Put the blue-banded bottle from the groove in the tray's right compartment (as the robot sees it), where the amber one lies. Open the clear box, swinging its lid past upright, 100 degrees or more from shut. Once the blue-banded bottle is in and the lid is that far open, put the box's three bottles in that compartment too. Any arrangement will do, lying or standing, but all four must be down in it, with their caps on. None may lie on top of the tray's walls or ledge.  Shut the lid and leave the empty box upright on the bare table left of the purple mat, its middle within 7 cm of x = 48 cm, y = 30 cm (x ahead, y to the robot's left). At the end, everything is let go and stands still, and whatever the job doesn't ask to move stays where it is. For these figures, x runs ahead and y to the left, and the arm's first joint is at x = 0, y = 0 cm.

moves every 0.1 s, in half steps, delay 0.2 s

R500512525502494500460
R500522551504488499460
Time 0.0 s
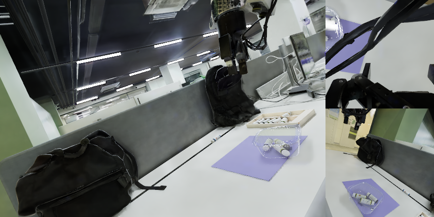C503 R563506372480598500433487427082e659415290

R499544599507474496460
R501560640511464493466
R501574668512458491475
R499584683512454489485
R498586690512454489494
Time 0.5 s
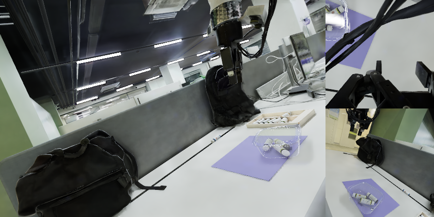C503 R563511383480598502441490420047e653411298

R496586690514452488500
R496584690516450488500
R496584688516450488500
R496582686516450488500
R494582687514450490500
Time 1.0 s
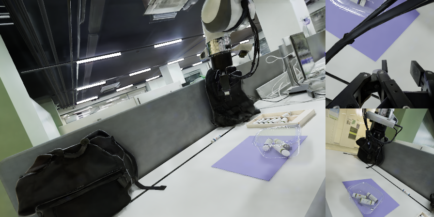C503 R563525413484599506465500406036e633407322

R492582687515450492500
R492582687515450492500
R492582687515450492500
R492584687515450492500
R487584686513452495500
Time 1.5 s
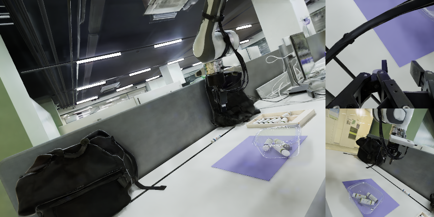C503 R563538441488599510492509401036e616414343

R485584687514452497500
R483584687514452497500
R483584687514452497500
R485584685514452497500
R484584683512452497500
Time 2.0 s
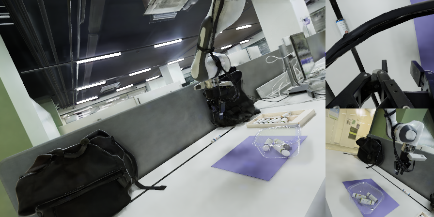C503 R564553475490598516525518405036e605432367

R487574659509458496500
R490564638507464496500
R492542595503476497500
R491522558502486500500
R492508529500490500500
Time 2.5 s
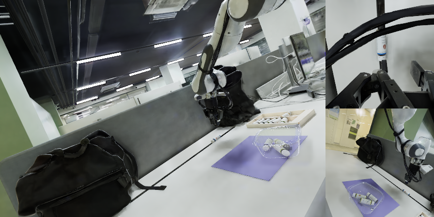C503 R563566502488597521547524415036e604455384

R495498512498492500500
R497496505496494499500
R502498501496496499500
R504500501
R504504501
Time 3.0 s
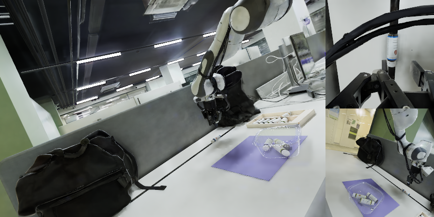C503 R561567507487597522550525417036e604463388

R502506500
R500504498
R497502497
hold
hold
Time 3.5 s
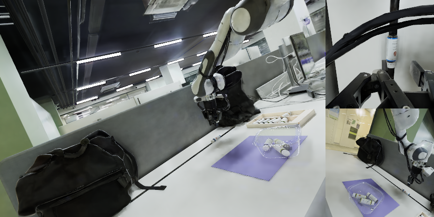C503 R562568507487597520551524418036e605464388

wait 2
R497520503
R491544506
R485576514
R478602522502498500500
R479606526
R480600529
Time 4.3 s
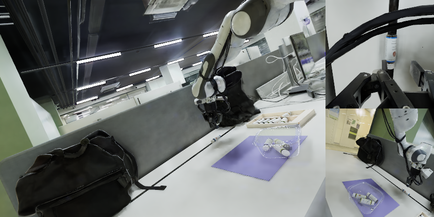C503 R561573507487597519552523418036e605468389

R485574530
R487550530
R490530525
R492516518
R495510514
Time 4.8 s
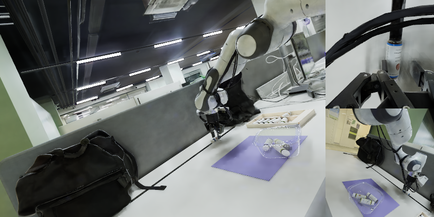C503 R558589509488597520554523419036e604483392

R496506509
R498504507
R499504504
R500504502
R500504502
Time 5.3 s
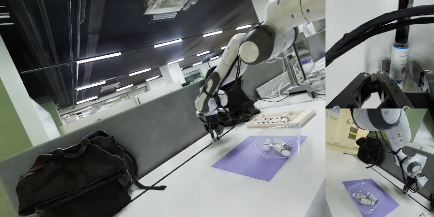C503 R558590511487597521554524419036e604488392

R500504502
hold
R500502500500504500464
R500502498500502500464
R500502498500500500466
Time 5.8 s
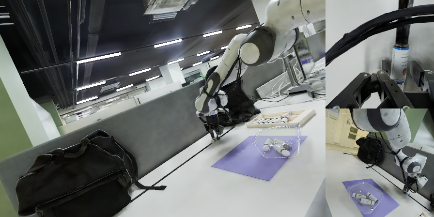C503 R558590512487597521552524418035e604489392

R500502498500500500475
R500498498500500500478e500498500
R500498498500500500478
R500498498500500500478
hold
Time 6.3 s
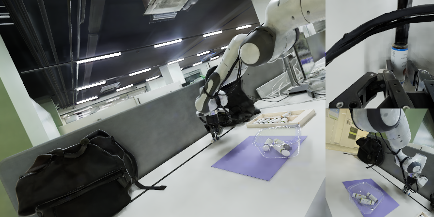C503 R558590512488597520552524418023e604488392

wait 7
R502474493
R505450486
R518410479
R530376470
R563368464496500499490
R594374455492500500490
R641410454487500499490
R674444452484500500490
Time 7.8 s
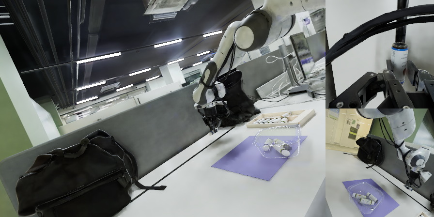C503 R560576511487597521550525417022e606475391

R684472452482500500490
R680484454480500503490
R667484458480500503490
R657480462483500504490
R652474465483500506490
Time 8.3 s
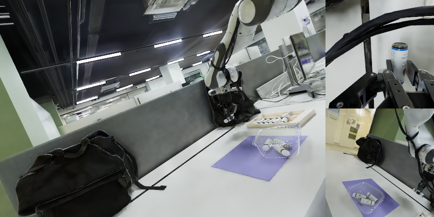C503 R592568507491599513548516414022e617458390

R651472470485500506490
R654472473485500506490
R656472475485500506490
R655474479485500506490
R652474484487500505490
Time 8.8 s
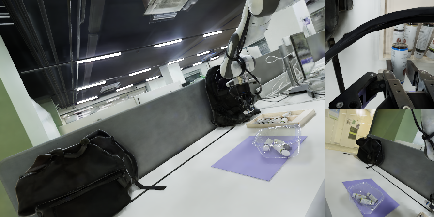C503 R623566503491600503546507412022e630454391

R626474494489500505490
R601478500493500506490
R556486509497498505490
R522496513
R502502516501496504490
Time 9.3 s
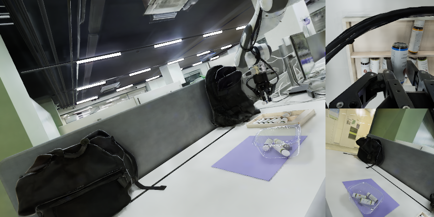C503 R649562498491599495544499410022e640454390

R496504515501494504490
R496502515501496504490
R497500515
R499498515
R502500510
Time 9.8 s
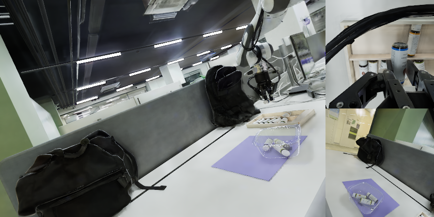C503 R650562499490599494544499410022e641455391

R503500505
hold
hold
hold
hold
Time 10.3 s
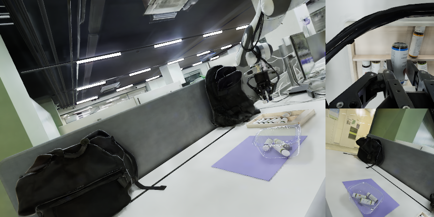C503 R651562500489599495545500411022e641457392

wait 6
R489518515507500504490
R479536532514500507490
R465564560526500512490
R456588583535502516490
R458598580535502516490
R467596570530502515490
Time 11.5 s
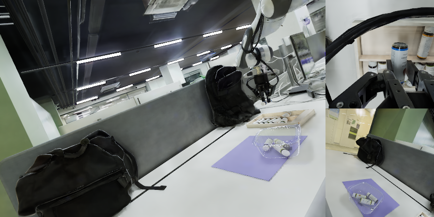C503 R648566504486599500545507411022e640459393

R487572548521502509490
R500546533512500505490
R509526527509500504490
R509514527509500504490
R509512527509500502490
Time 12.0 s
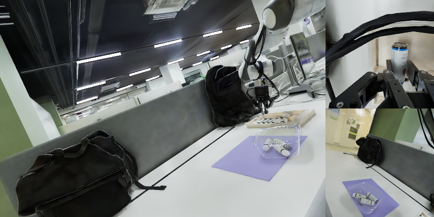C503 R643581511480597511544519412022e641468396

R509514527508502500490
R504524524513500493490
R501532520515500486490
R499532515515500486490
R498530507511500485490
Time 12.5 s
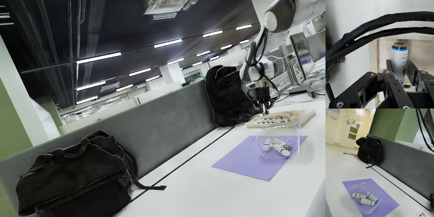C503 R644583513481597513544520412022e641471396

R502518501507500488490
R504510501506500490490
R506506499504500493490
R506504499504500493490
R506504499502500493490
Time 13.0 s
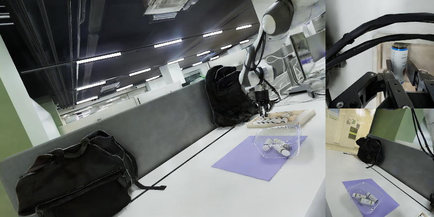C503 R643586514485597518545522414022e639472396

R506502499502500493490
hold
hold
hold
R500496498
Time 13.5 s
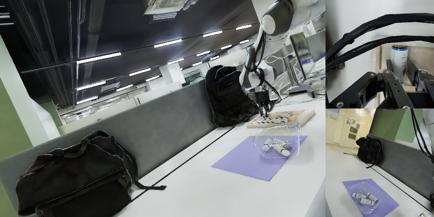C503 R644587514488597519547522414022e639472396

R500494498
R500494498
R500494498
R500496498
hold
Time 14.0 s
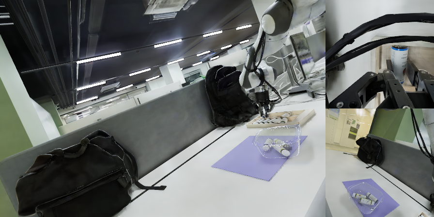C503 R644587514489597519546522414022e639472396

hold
R500502498500500502514
R498502499500500502509
R498500500500500502509
hold
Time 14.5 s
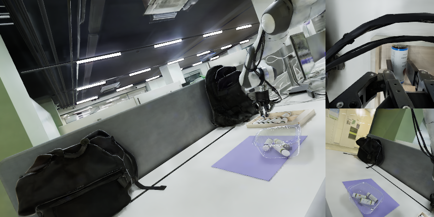C503 R644587514489598519546522414025e639471396

hold
hold
hold
hold
hold
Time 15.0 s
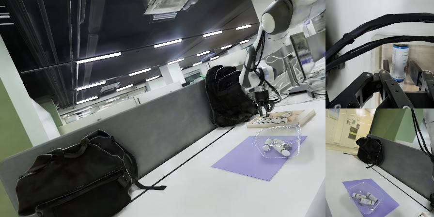C503 R644587514488597519546522414031e639471396

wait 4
R503476495
R506452490
R507404486
R504364481498500500500
R489348445492506500500
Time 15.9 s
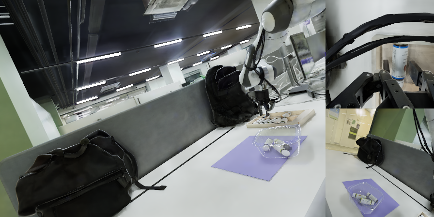C503 R644584514488597520545523414031e639468395

R474346408486514501500
R456392358478524501489
R444436320473530500489
R438472301471534501491
R439492297471536501500
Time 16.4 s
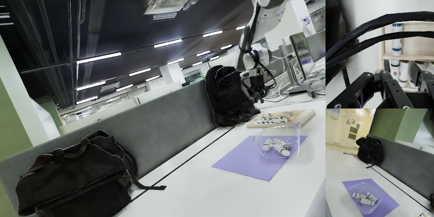C503 R640561507487597518539522411025e637449388

R445492305473538500500
R450486317478538501500
R450480325480538501500
R449474331482540502500
R446472336484540502500
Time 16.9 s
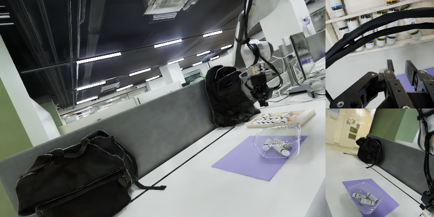C503 R627561473487599501521504402020e630430373

R445472340484540502500
R444472345484540502500
R445472347484540502500
R444472353484538504500
R445472357486538503500
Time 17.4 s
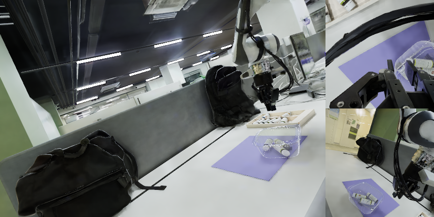C503 R616560441486598489500489401020e628418358

R451472382488534503500
R457472406492530502500
R470472452499522502500
R483476488502514501500
R491478514505510503500
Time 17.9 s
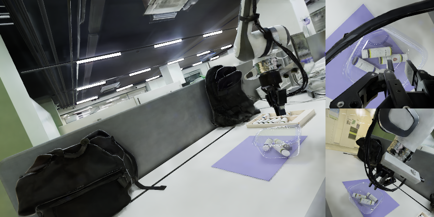C503 R607559414483597481483478404020e628412344

R492482527505508503500
R493484531505508503500
R493484531504508501500
R494484528504506501500
R495488524
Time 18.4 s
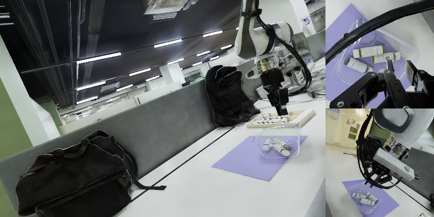C503 R606558410481596481480477405020e629410340

R496492515
R498498507
hold
R500504498
R500504498
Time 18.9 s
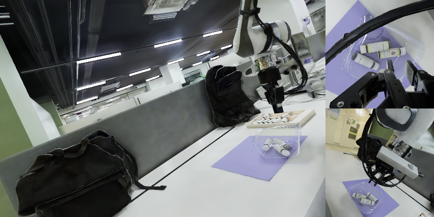C503 R606555414481597484478480405020e629410340

R500504498
R501504498
R501504498
R501504498
R501504498
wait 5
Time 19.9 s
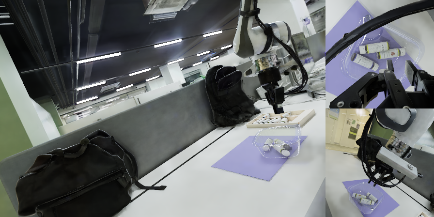C503 R606556414481597483478479405020e629410340

hold
R508510484493508514480
R519524467486516528480
R537548442477528549482
R559568422470536565491
R568578414470538571500
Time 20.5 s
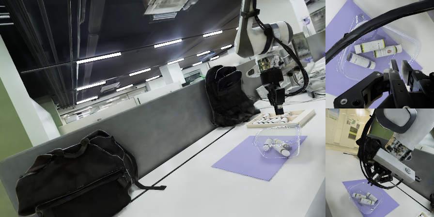C503 R605557411472594480474473407004e630411342

R570582413470540571500
R546584442479528550500
R522586470489516531500
R496582501497504513500
R479574515501496504500
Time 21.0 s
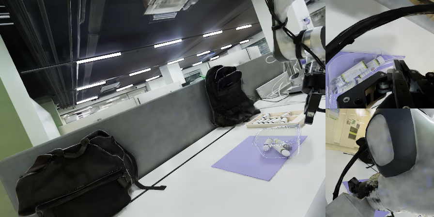C503 R616569396433570477469445423000e636418358

R469546524502494501500
R469522526502494500500
R478504522
R483494516
R488490509
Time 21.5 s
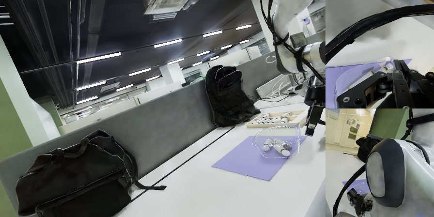C503 R613579399430567476471442424000e636426370

R489486505
R486482503
R484478504
R483472504
R483466504
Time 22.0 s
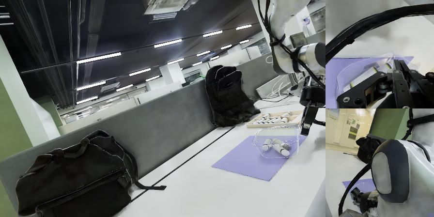C503 R612578401430567476472443423000e635426370

R481452507
R481440507
R479432507
R481428505
R475418506
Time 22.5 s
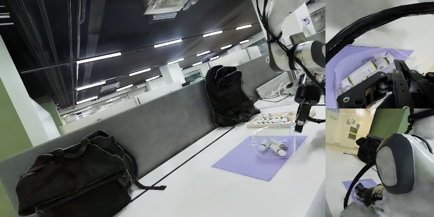C503 R609574404430567477472443423000e634424367

R471410507
R461404516
R454402521
R441406537502496491500
R431410547503494489500
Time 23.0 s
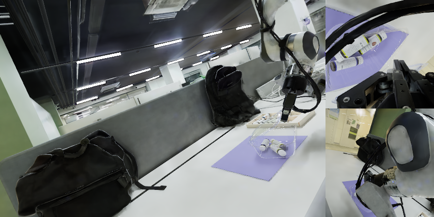C503 R604562409429566477472443423000e633419360

R418430561518482473500
R408452571531472458500
R408470578543460447500
R406478580548454443500
R421486573545454448500
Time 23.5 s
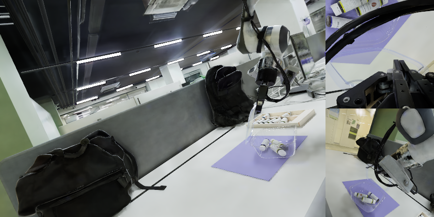C503 R588547422438576478474454415000e629414351

R438492568541456455500
R459504561533462465500
R471516558528466473500
R484522545520476481500
R491522533515486486500
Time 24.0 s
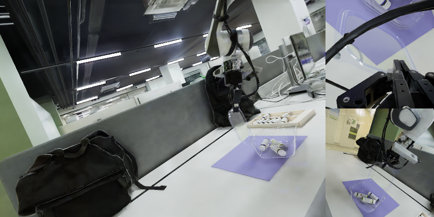C503 R573543433467593485492481402000e622414348

R497518523510494491500
R502512516507496494500
R503508514507498494500
R503506512507498494500
R503506512507498494500
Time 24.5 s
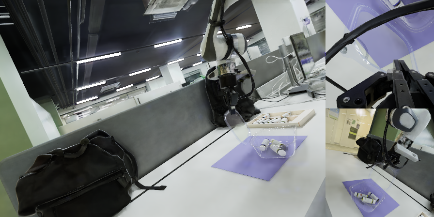C503 R571545436473595487499487401000e619416351

R502506508
R499506504
R500504502
hold
hold
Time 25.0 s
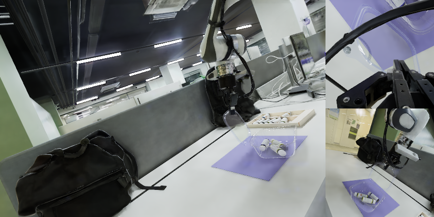C503 R571545438475596490500490401000e619416351

hold
hold
hold
hold
hold
hold
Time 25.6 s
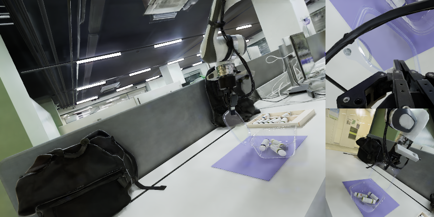C503 R571546438476597490499490401000e619416351

hold
R520506479500496500500
R540512462502490500500
R563526446511460493531
R577536434520430489531
R571534436525410486529
R558532441525404486520
R549526447525402486511
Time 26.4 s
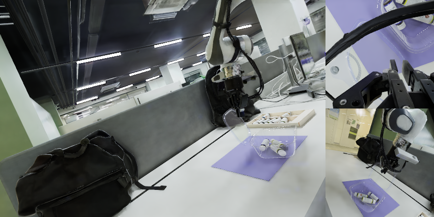C503 R579551433482598490518494402016e620415350

R548526451525400486500
R548526453527400485500
R548526453527400485500
R550526451525402486500
R549526449525402486500
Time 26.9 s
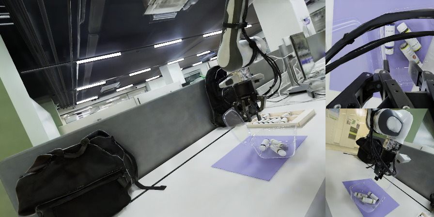C503 R588559426497600500571502429031e621414347

R546522454521412487500
R547518458520422487500
R536506471512448491500
R522496480507468496500
R512488491504484499500
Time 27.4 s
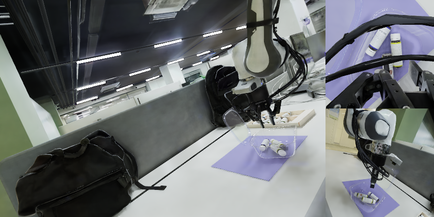C503 R595566419503599514597501476031e622413346

R507484496504490499500
R508484498502492500500
R509486496
R507488496
R507492494
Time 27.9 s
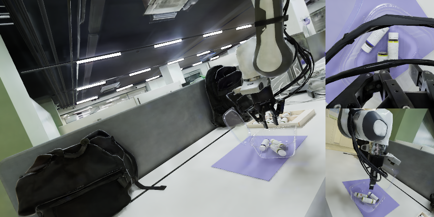C503 R596566418502599517599500486031e622413346

R503496495
hold
hold
hold
R499504502
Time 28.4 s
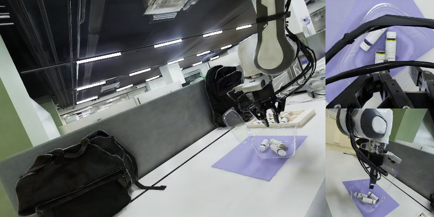C503 R597565417502599517599500488031e623412344

R499504502
R499504502
R499504502
R499504502
R499504502
R499504502
R499530515
R500556525500502500500
R501594539
R502624551
R501626547
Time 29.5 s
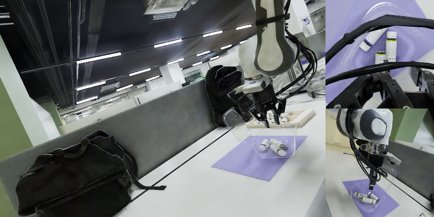C503 R597567418502599517599501487031e622414347

R499620539
R497594530
R493570524
R492542518
R493522514
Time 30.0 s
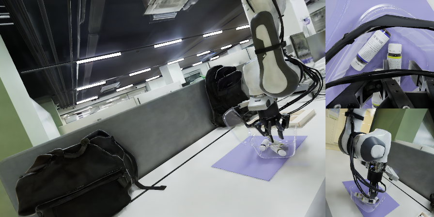C503 R599584422502599516599500487031e614425363

R494510510
R496504507
R495502505
R497504503
R499504502
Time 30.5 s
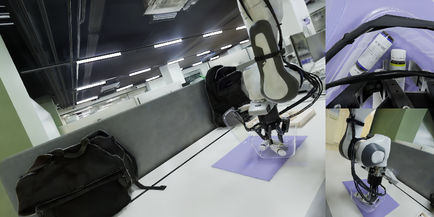C503 R598589424502599517599500487031e611429367

R498504500
R500504500500502500469
R500502500500500500469
R500500500500500500471
R500498500500500500477
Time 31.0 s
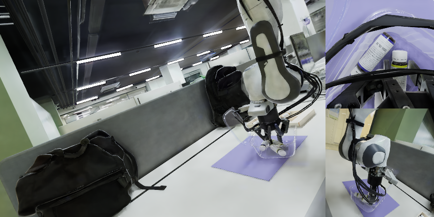C503 R598590425502599517599500486029e611429367

R500498500500500500478
R500500500500500500478
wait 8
R499472496
R498444490
R498398484
R500358473
R525346494496510499490
R554348518494520499490
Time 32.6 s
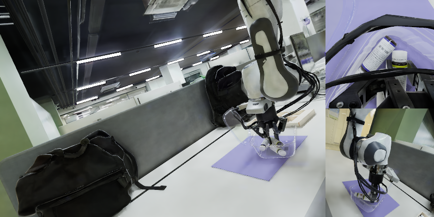C503 R597585426502598518599501486022e613427364

R592398564492534502490
R615450600490542502490
R618488624490546502490
R609510636488546503490
R598520643487546505490
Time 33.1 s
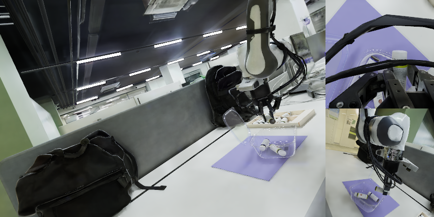C503 R608565437504598518594502467022e624417354

R593522646487546505490
R591522649487546507490
R592520651487546507490
R590518651487548507490
R588518654488550509490
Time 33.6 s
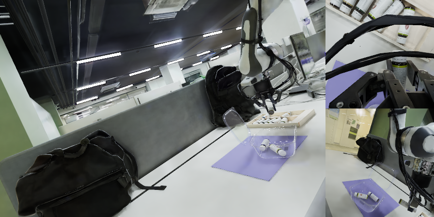C503 R629566463507599513580502440022e628426368

R586518654490550509490
R585520654490550511490
R572520637490544511490
R560520619490538511490
R531518579492524508490
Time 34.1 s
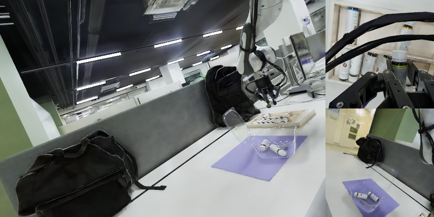C503 R648566489508599507558501419022e632441383

R507516548494514508490
R491512523496508507490
R485506508496504509490
R485500499494504510490
R486498495494502510490
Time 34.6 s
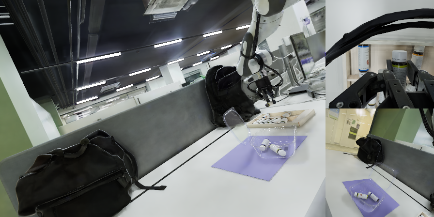C503 R655569502509600505548500412022e635454391

R490498494496502507490
R495500497
R497502497
R500504498
hold
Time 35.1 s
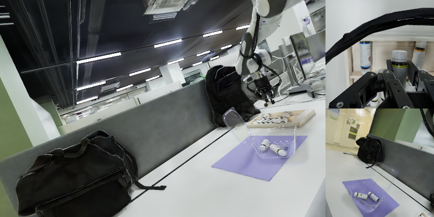C503 R653568502506600503546500411022e635455391

hold
hold
hold
hold
hold
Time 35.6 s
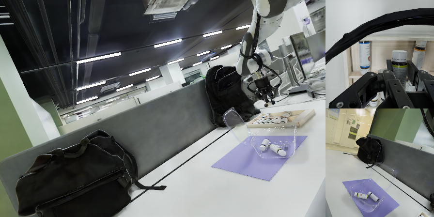C503 R653569501505600502546500411022e636456391

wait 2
R495520512505500503490
R487542524509500504490
R483570533514502507490
R483590541516502506490
R491580531513502503490
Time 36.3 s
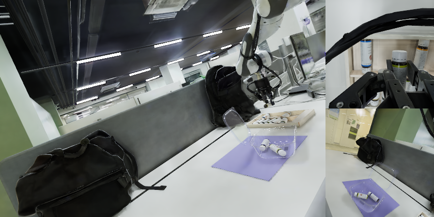C503 R652571502503600503547502412022e636457392

R499562523508500500490
R505538519
R507520519
R509512520506500499490
R511512518507500496490
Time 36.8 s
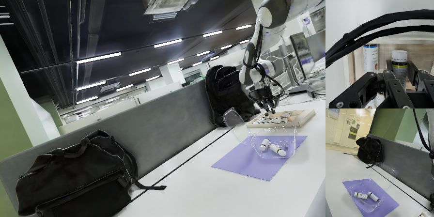C503 R650583504501600506546505411022e637465395

R508522515510500489490
R505530511512500483490
R502530508512500481490
R502526501510500481490
R503516497508502484490
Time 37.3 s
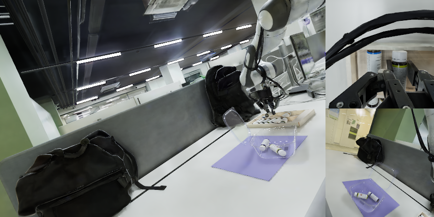C503 R651586507503599510547508412022e637467395

R509506496507504486490
R513498495505504488490
R513496495503504489490
R511496495503504489490
R509496494504504491490
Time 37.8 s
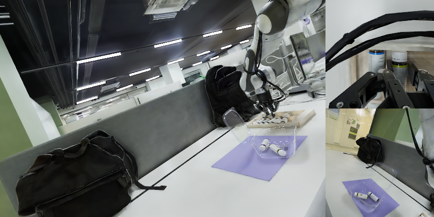C503 R650589507506599513548508413022e634469396

R504498493502504493490
R504496493
R504494493
R503490495
R501490496
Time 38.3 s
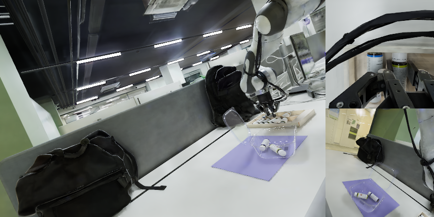C503 R651590507510598514547508412022e633468396

R501494498
hold
hold
hold
hold
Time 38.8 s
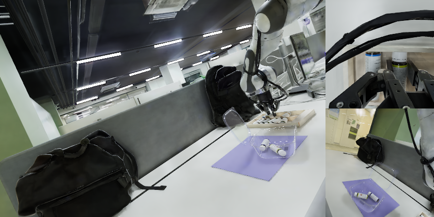C503 R652588507511598514547508412022e633467395

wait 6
R499502502500500500514
R499502502500500500509
R499502502500500500509
hold
hold
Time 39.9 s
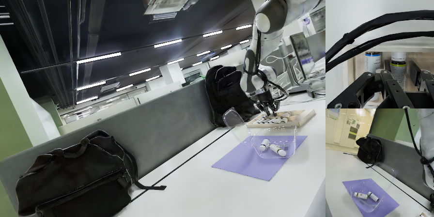C503 R652588507511598514547508412028e633467395

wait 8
R498476499
R495448495
R490400486
R486358477500498500500
R459356423500494502500
R435370374502490501500
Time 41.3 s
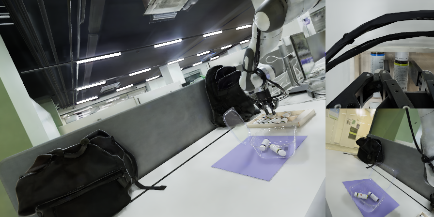C503 R651583509511598516547509412031e632463394

R413420326502486501500
R402462299507484502500
R403488285509482502500
R410500279509484502500
R414494286511484503500
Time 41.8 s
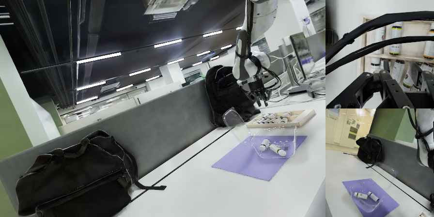C503 R638566496508597521553514416031e627442383

R416482296512486505500
R416472304513486509500
R417468310512486514500
R418468314511486522500
R421468317510488526500
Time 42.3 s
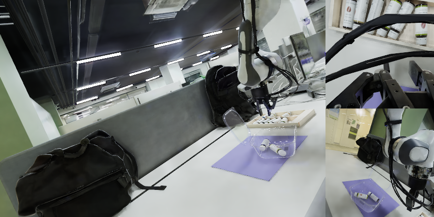C503 R619570464503596527562519424031e623428369

R431468323510488533500
R445470330510486535500
R460472353510488533500e616476462
R467478370509488531500e607490474
R481482406508494523500
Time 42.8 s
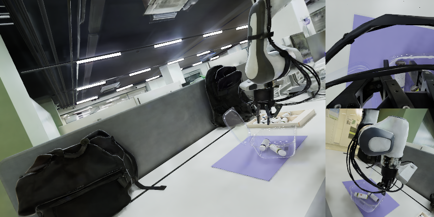C503 R600568436483594530562534430031e633420361

R494490440506500515500
R502494473504502507500
R503494489
R504494493
R509494494
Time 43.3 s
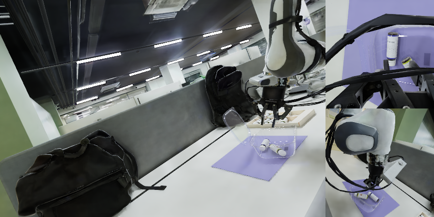C503 R596566423470590531562543434031e646419359

R511496493
R511498493
R507498496
R503498497
hold
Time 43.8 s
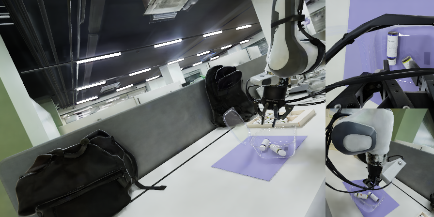C503 R596566423470590532561544434031e646419358

hold
hold
hold
hold
hold
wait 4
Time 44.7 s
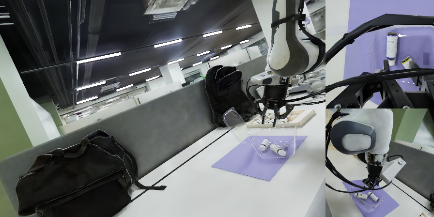C503 R596566423470590533560544434031e646419358

hold
hold
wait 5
R499526513500500500500
R496552526502498501500
R486586543505498505500
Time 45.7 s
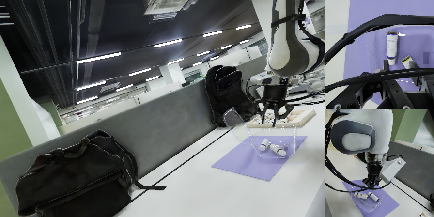C503 R596566422470590532561544434031e645419359

R474614556506494507500
R469624551504494507500
R471624544501496506500
R478606536
R484586528
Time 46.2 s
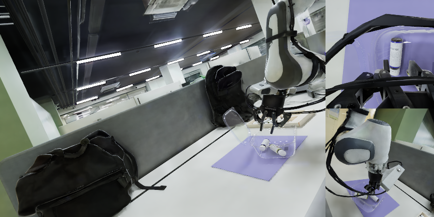C503 R593575428469589534561546435031e643427370

R493562520
R499544515
R504534509
R507528504
R509528502
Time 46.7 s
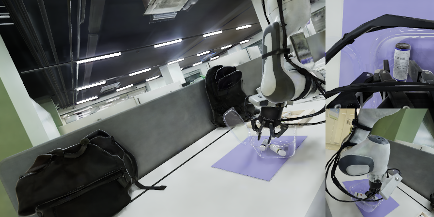C503 R590585431467588534559547435031e643437380

R508528500
R506526501
R502520501
R500512502500498500469
R500504502500500500469
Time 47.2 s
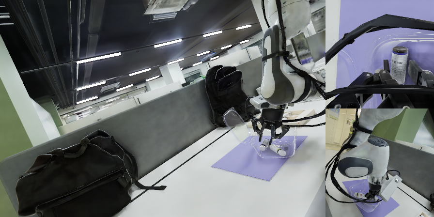C503 R591587432468588534560547435031e643439381

R500500500500500500471
R501498498498500499477
R501498498498500499478
R501498498498500499478
hold
hold
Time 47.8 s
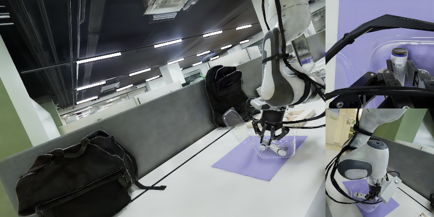C503 R591588432468588535560548436022e644441383

hold
R501498498
R501498498
R501498498
R501498498
R501498498
R501498498
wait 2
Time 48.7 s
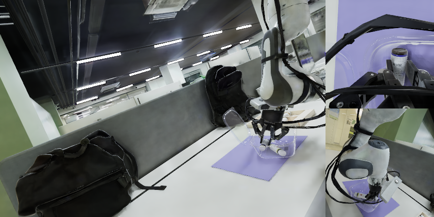C503 R591588432468588534561547436022e643441382

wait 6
R509474487
R518450479
R533410465
R543374455
R559360465498502500490
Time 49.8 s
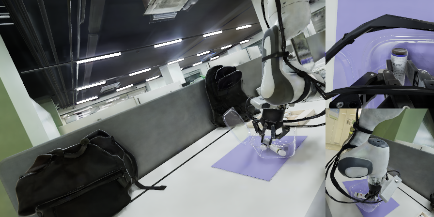C503 R592586431469589534561546436022e644438379

R579358477496504499490
R603402535488508493490
R619446591481512488490
R617474634479514489490
R598484666480514493490
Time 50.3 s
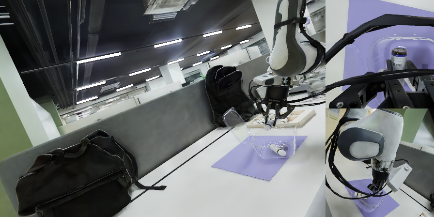C503 R604568428470591529561542432022e653422360

R584488677481514496490
R582496680481514498490e562572569
R582508678480514501490e562586586
R584516679479516499490
R589524680479516499490
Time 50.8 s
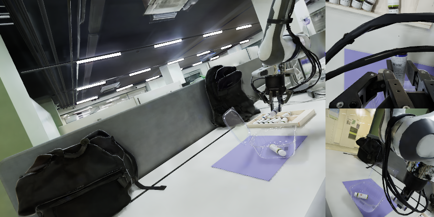C503 R626563451482597516558523422022e657423360

R591530682479516497490
R593534681479514497490
R599538680478516495490
R590542661483514496490
R580546643485514496490
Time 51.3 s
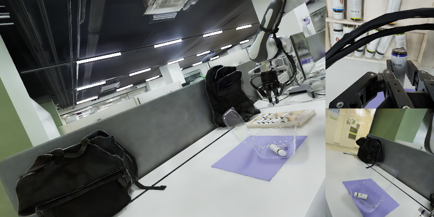C503 R643561477487599502552508415022e661436373

R555550602491510498490
R537550569496508499490
R527548543
R523540527
R523536519
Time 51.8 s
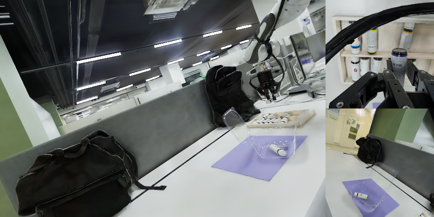C503 R652562494489599494548500412022e661454386

R525532517
R519532512
R513526509
R505516505
R501504504
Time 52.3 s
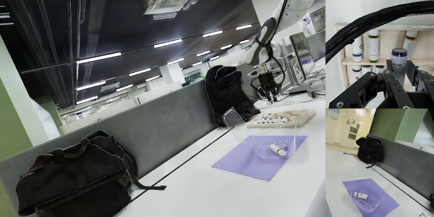C503 R654566496490599494547499412022e661458388

R499494502
R496490501
R496492499
R497494495
R499496494
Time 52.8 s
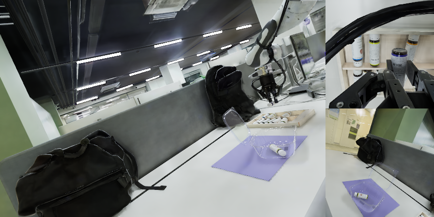C503 R655568498489599494546500411022e661461389

R501496494
R501496494
R501496494
R501496494
R501498494
R500498492
R501500494
R501500494
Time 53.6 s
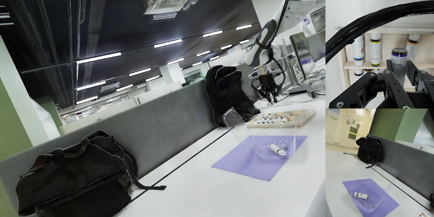C503 R655567498490599494547500412022e661460389

hold
hold
hold
R497500505
R497500505
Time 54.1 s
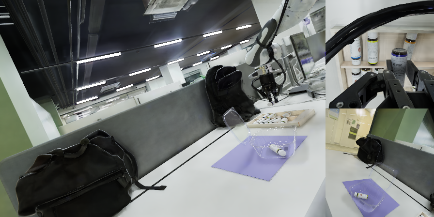C503 R655567496490599493547499412022e661459388

R497500505
R499502504
R499502504
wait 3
R500528500
R498552500
R500578500
R502596501
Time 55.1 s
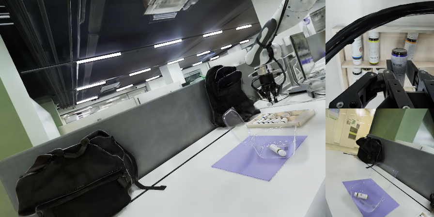C503 R654568497490599494547500412022e661460388

R505584505
R506564507
R509542512
R512526518
R517520521502498493490
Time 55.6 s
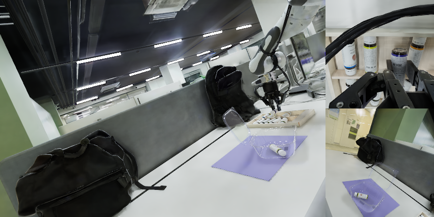C503 R654580495488599494546500411022e663465390

R520522522502498493490
R515532519507498486490
R509540519509498479490
R503540514507498480490
R498534507506498482490
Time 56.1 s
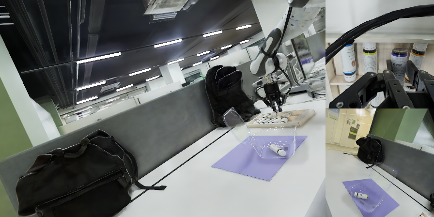C503 R655582496490599496546501411022e663466390

R501522504503498487490
R505514503502498491490
R506508501501498494490
R506506501
R506506501
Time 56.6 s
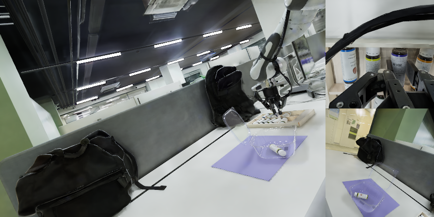C503 R655586497496600499547501412022e660467391

R504506501
R502504501
hold
hold
R503498503
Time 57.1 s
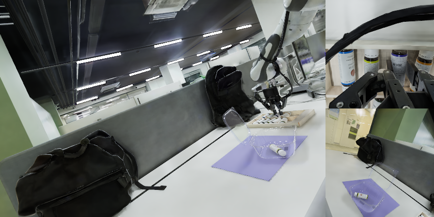C503 R655587497498600499547500412022e660467391

R503496503
R503496503
R501496504
R500496502
hold
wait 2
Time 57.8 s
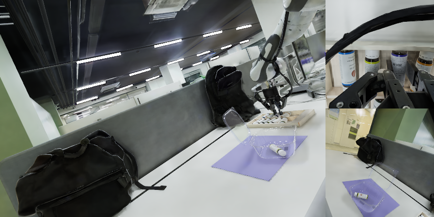C503 R656587497499600500547500412022e659467392

hold
R500500498498500500514
R500500498498500500509
R500500498498500500509
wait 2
R499502496
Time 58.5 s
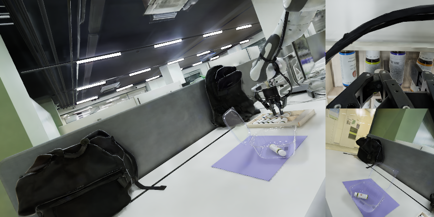C503 R656587498499600500547501412031e659467392

R499502496
hold
hold
hold
hold
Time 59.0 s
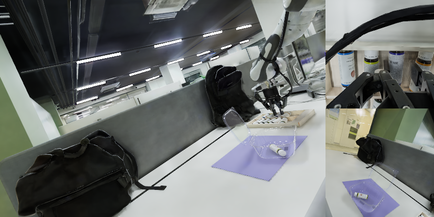C503 R656587497499600499547500412031e659467391

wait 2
R499476502
R499450502
R495406495
R490368486500498500500
R461370440500486502500
R433386391499474502500
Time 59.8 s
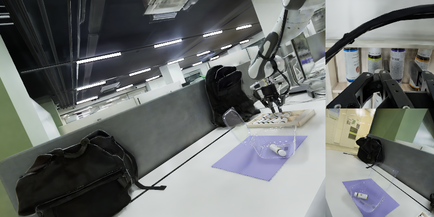C503 R655581499499600499548500412031e659463390

R412436346497462503508
R404474322498456500508
R405496317502454500506e476368411
R409502318504454499500
R412496324506452499500
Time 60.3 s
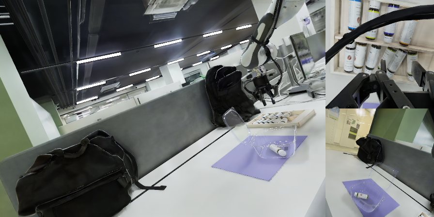C503 R641565485498600498561499421039e657445382

R414488329506452499500
R417482337508452498500
R420482340508452498500
R421482344510452498500
R422482348510452500500
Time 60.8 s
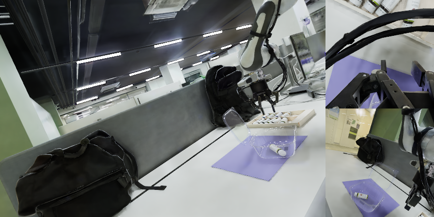C503 R620567457499600496580499440039e652430371

R423482352510452500500
R424482354510452500500
R425484360510454500500e431440410
R424484364510456500500e425444409
R440484387510462500500
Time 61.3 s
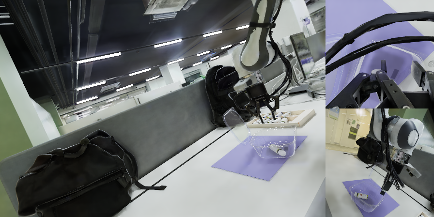C503 R601567430499600495594499465039e644420360

R451482409512468499500
R475482448512480499500
R495484481510488500500
R504486501511494502500
R504488509509494502500
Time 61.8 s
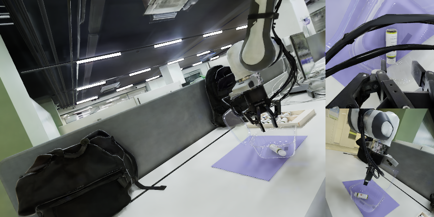C503 R590566410500600496598499483039e636414351

R500490508509496504500
R500492508509496504500
R501492506507496502500
R505494503
R505496503
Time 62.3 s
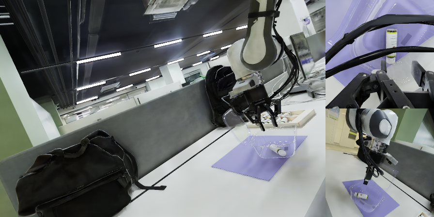C503 R590565410500600498599500485039e634413349

hold
hold
hold
hold
hold
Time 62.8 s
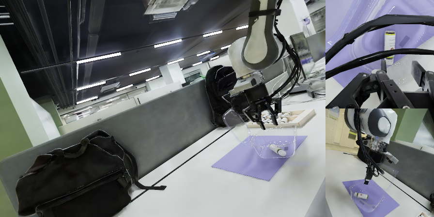C503 R590564411501600500599500486039e633413347

hold
R496502499
R496502499
R496502499
R496502499
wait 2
R496530501
R494560501
R493598504
R484628504499500502500
R483626504
R485614506
R488588509
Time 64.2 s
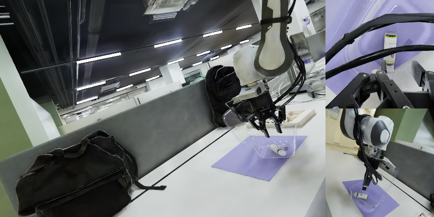C503 R591575410500600501599500489039e635418358

R493564514
R496538515
R497522513
R499510513503504497500
R500506510503504497500
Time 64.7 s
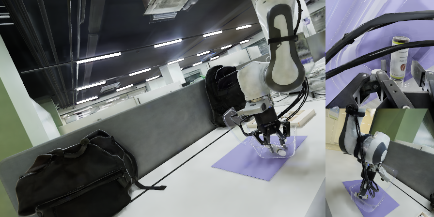C503 R589588409498600498599501489039e634428371

R502506508503504497500
R503506505
R503506503
R501504504
R500502502501500498461
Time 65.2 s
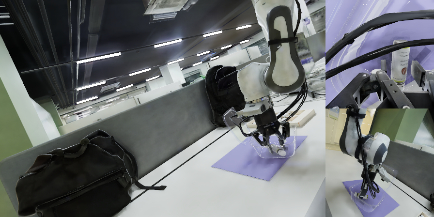C503 R589589410499600499599501487039e634428372

R500500502500500500461
R500500500500500500464
R502500500500500500473
R502500500500500500477
R502500500500500500477
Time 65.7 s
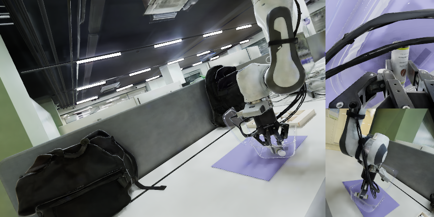C503 R589589411500600500599500487023e633428372

R502500500500500500477
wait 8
R500472500
R500444500
R502398500
R512358497
R551352516499506494490
R588362532498514490490
R632416561496528491490
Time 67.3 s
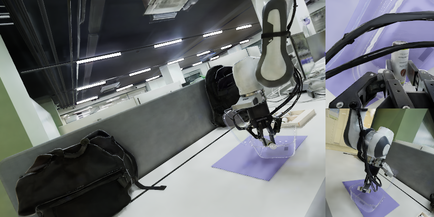C503 R585579414495600499599505484023e637424367

R653462580494538493490
R652492593491542498490
R640504602488544503490
R625506610485546508490
R616508614486548510490
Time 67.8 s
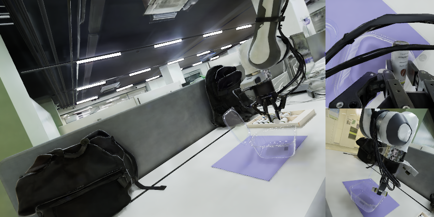C503 R610566429499600501593501462023e643417355

R610508615486548510490e556554561
R609508618486550510490e552558564
R605506619486550510490
R601506620486550512490
R597506621488550511490
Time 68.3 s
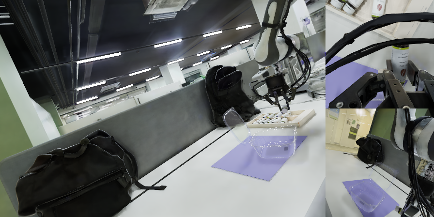C503 R637567450497600499576502436023e654424364

R595508621488550511490
R580508608488542511490
R562508594488536511490
R524506564490522511490
R495502538492512510490
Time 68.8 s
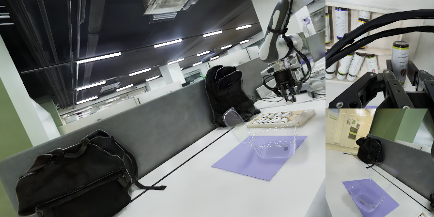C503 R661567470494600497554501416023e663435372

R475498516494506508490
R470494505494504508490
R473490498494502508490
R477490497493502506490
R481492498495500505490
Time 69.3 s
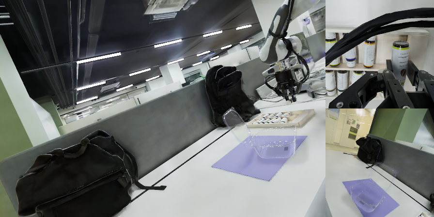C503 R665569476492600497547501412023e665442377

R489494498
R495498497
hold
R503502497
hold
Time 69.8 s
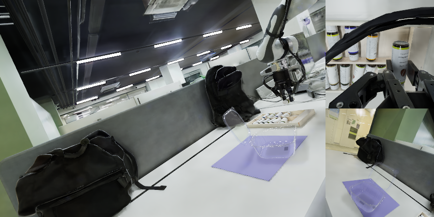C503 R662568476489599494546500411023e664442377

hold
hold
hold
hold
R500526498
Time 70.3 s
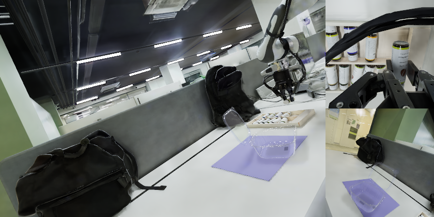C503 R662568476489599494547500412023e664442377

R498552499
R498576499
R499594504
R500578510
R504558516
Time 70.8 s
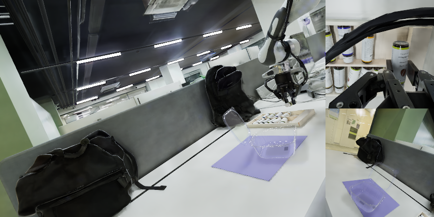C503 R662574474488599492547499412023e665444379

R509534520505498497490
R514520525507498494490
R516516525506498492490
R516518523508498490490
R511526518511498485490
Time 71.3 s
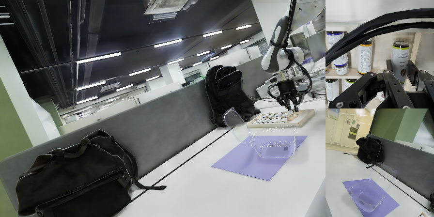C503 R662583474487599492546499411023e666450382

R506534515513500478490
R503532512513500478490
R497526505512502481490
R497516503509502487490
R500506502506504492490
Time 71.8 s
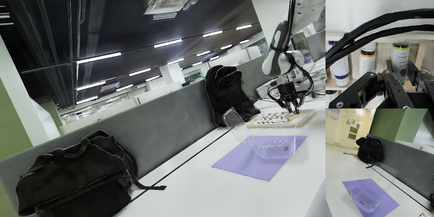C503 R663587476494600496548499412023e664451384

R504502501507504494490
R504500501505504495490
R502500501505504495490
R500500498505504495490
hold
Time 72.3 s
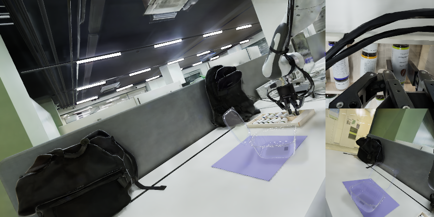C503 R663588477497600497548499412023e662452384

R499498496
R501494496
R501492496
R503492497
R501494498
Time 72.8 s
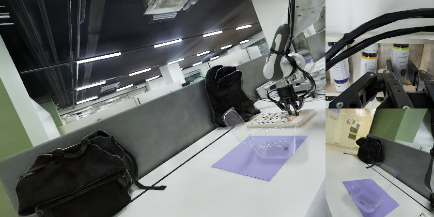C503 R663589477498600499547500412023e662452384

R501496498
hold
hold
hold
hold
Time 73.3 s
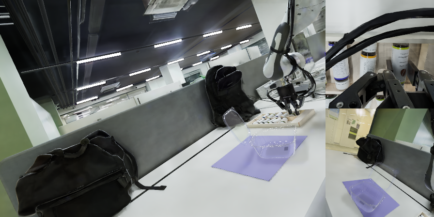C503 R663588476499600500547500412023e662450384

hold
R500502502498500500514
R500502502498500500509
R500502502498500500509
R500502502
R500502502
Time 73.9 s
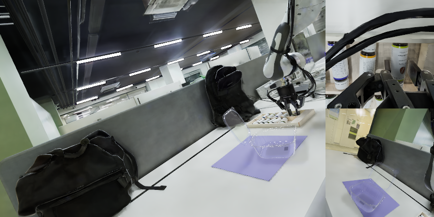C503 R663588476499600500547500412028e662450384

R500502502
R500502502
R500502502
R499502502
hold
R497502503
R497504503
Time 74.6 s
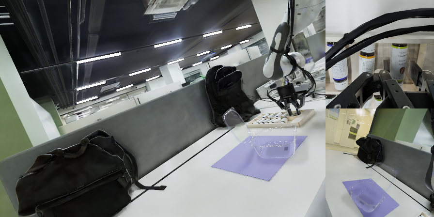C503 R663588476499600499547499412031e662450384

R497504503
R499476502
R499450502
R488402501
R474358496500498502500
R419360489500490502469
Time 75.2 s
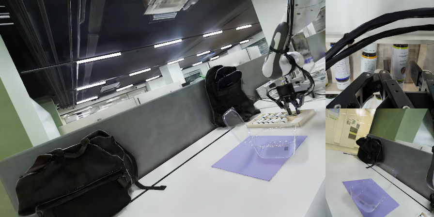C503 R663586477499600499547499412031e661449383

R369378478500482502469
R335410466500476502471
R323434458500476500481
R328444459500478498490
R338444461500480498500
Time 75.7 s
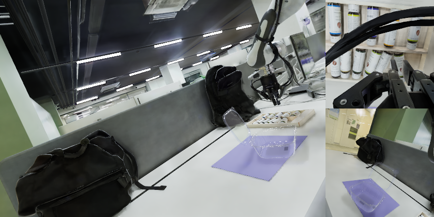C503 R645566480498600500554501416006e655439379

R346440465500482498500
R350436468501482496500
R351436472501482496500
R350436476501480496500
R350436474501482496500
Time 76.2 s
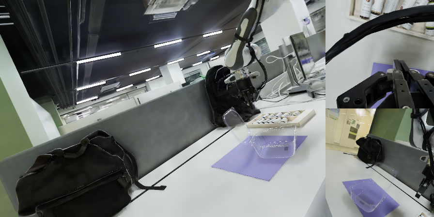C503 R611557477498600499566501425000e643435377

R352438474503482497500e436482482
R359448452503488497500e440474471
R365456428503492497500
R383466401
R401474378
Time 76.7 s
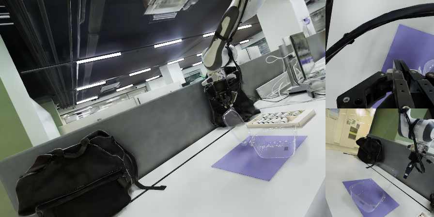C503 R579548471499600499575501434000e632432375

R465482379
R520486388
R559486420504504499500
R575484443506504501500
R571482454507502502500
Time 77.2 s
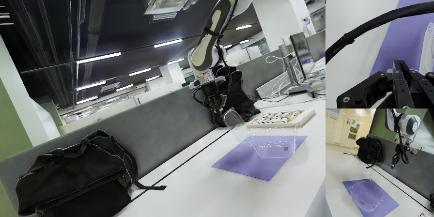C503 R563546453500600497576498435000e626426369

R561482456507500502500
R555482454507498502500
R550482453507498502500
R548482451507496504500
R550482453507496504500
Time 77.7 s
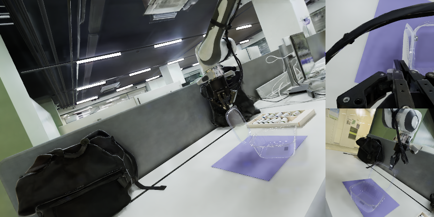C503 R573544446501600497574497433000e628420360

R558488449509496502500
R564494448509496502500
R574504439509496502500
R580510431509496502500
R586520428508496500500
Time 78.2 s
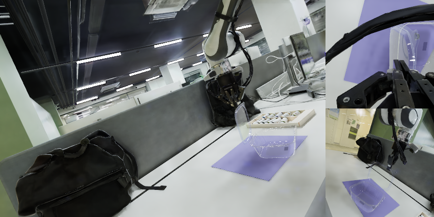C503 R581543439500600496574497433000e629415352

R589526427510496500500
R596540428510498500500
R602552430510498500500
R605542477510498500540
R604528522510496500540
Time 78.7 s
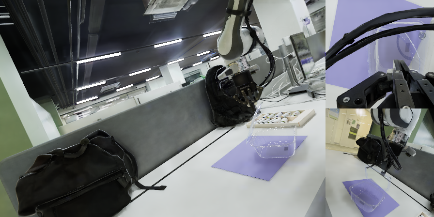C503 R593550427499600496574498433000e630412344

R575510538508496500540
R545502534508496500540
R518502522506494501540
R504502516506494501532
R503502514506492499523
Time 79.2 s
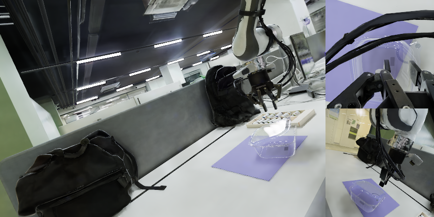C503 R607554427500600497573498432033e632411344

R505502513506492499514
R504502509506494501506
R504502507
R505502503
R503502497
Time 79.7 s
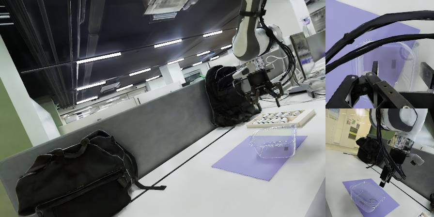C503 R607554429500600499575500434061e632412344

R501502496
R501500494
R501500494
R501500496
hold
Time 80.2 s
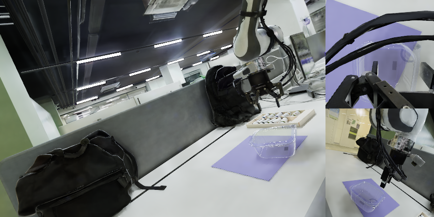C503 R607554429499600500576501435061e633412345

hold
R502496500
R502496500
R510518514
R518540531
R530580557500504500500
R538616579498506500500
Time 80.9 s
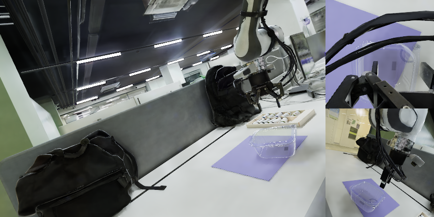C503 R608555430500600501576500435061e633413346

R527634578495508503500
R514640567495508503500
R493630541495508503500
R482616519496506501500
R468574497496506499500
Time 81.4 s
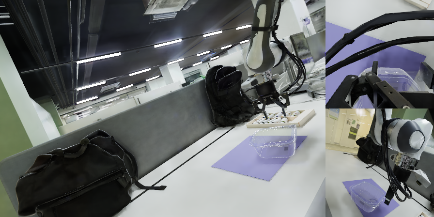C503 R616571438500600502576501435061e640420361

R461540483
R463516466499516496500
R468504452501528496500
R471502429501542496500
R475500411499550496500
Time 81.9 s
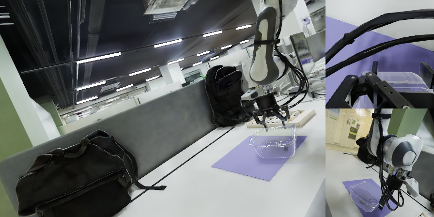C503 R609582436498600500574501433061e639427370

R456494404499548494500
R439490400499544494500
R419488402501540496500
R408488407501536496500
R400488411501532496500
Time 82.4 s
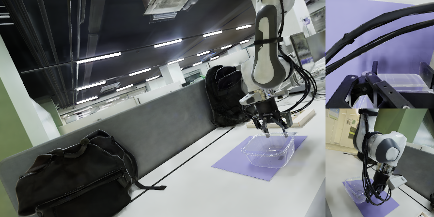C503 R599583422498600499556501417061e632425367

R396490418501528496500
R390490426501526496500
R387492431501524496500
R384494435501522496500
R383494442501520496500
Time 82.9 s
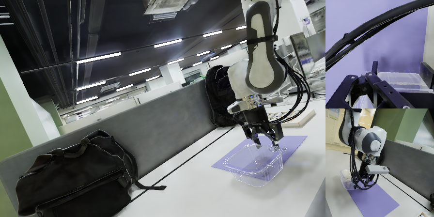C503 R577583406498600499544500410061e620422362

R379496449501516496500
R376498456501516496500
R374502456499516494500
R372508457498516492500
R381514461496514491500
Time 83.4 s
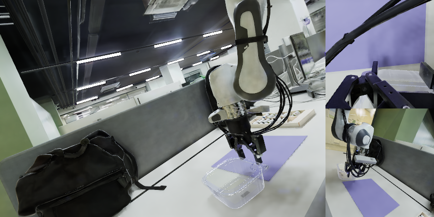C503 R553580393497600501538502407061e608423357

R393518464496514491500
R431520480496512491500
R463520492496510493500
R490520502496510493500
R504518507496508491500
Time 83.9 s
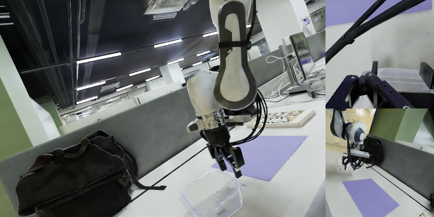C503 R533579385496600501535503406061e600425354

R505516505498508490500
R505514503498508490500e481508496
R500512502499506494500
R498508499
R498504499
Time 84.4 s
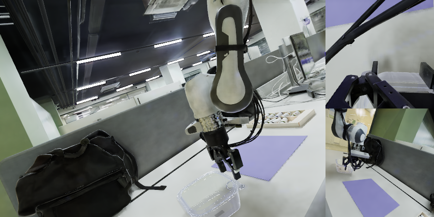C503 R533581386499600501532501405061e598426355

hold
hold
hold
hold
hold
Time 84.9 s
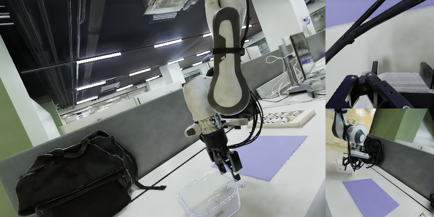C503 R532582386500600500531500405061e597427354

R522486505
R542476512
R542426511500500500520
R539380507500498500520
R516334496500496500518
R497308486502494500509
R491326480504492499500
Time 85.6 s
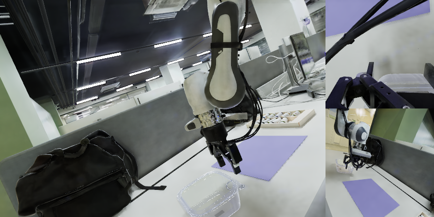C503 R535575388500600499528499404077e601424352

R490356478504492499500
R501412485502492500500
R509456494500494500500
R513486501
R514500505
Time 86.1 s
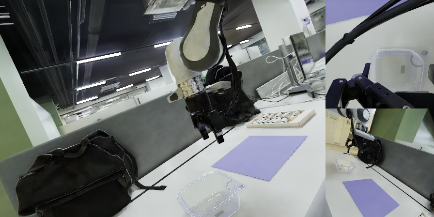C503 R530549385500600500529500404082e611413337

R512500505
R512500505
R509500504
R506500501
R503500497
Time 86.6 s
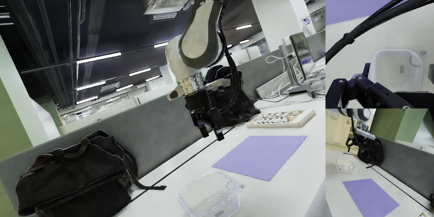C503 R531548386500600500530499405082e612412336

R501498496
hold
hold
hold
R500496502
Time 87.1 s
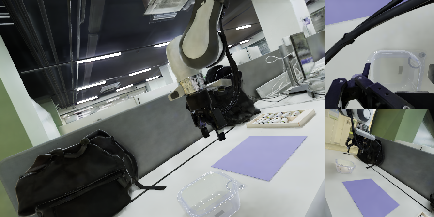C503 R532548385501600499531499405082e612412336

R500496502
hold
hold
hold
hold
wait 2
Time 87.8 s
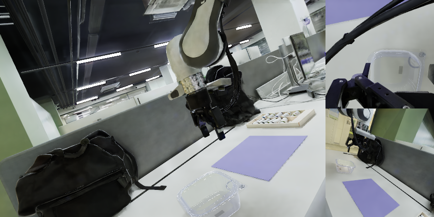C503 R532548385500600499531499405082e612412335

hold
hold
hold
hold
hold
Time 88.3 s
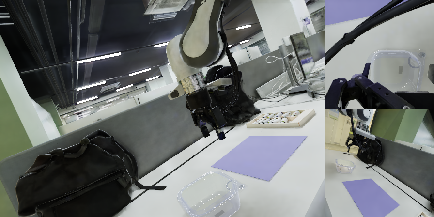C503 R532548385500600499531499405082e612412335

hold
hold
hold
hold
hold
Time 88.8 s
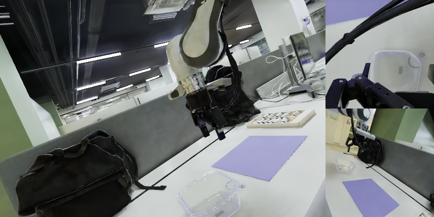C503 R532548385500600499531499405082e612412335

done
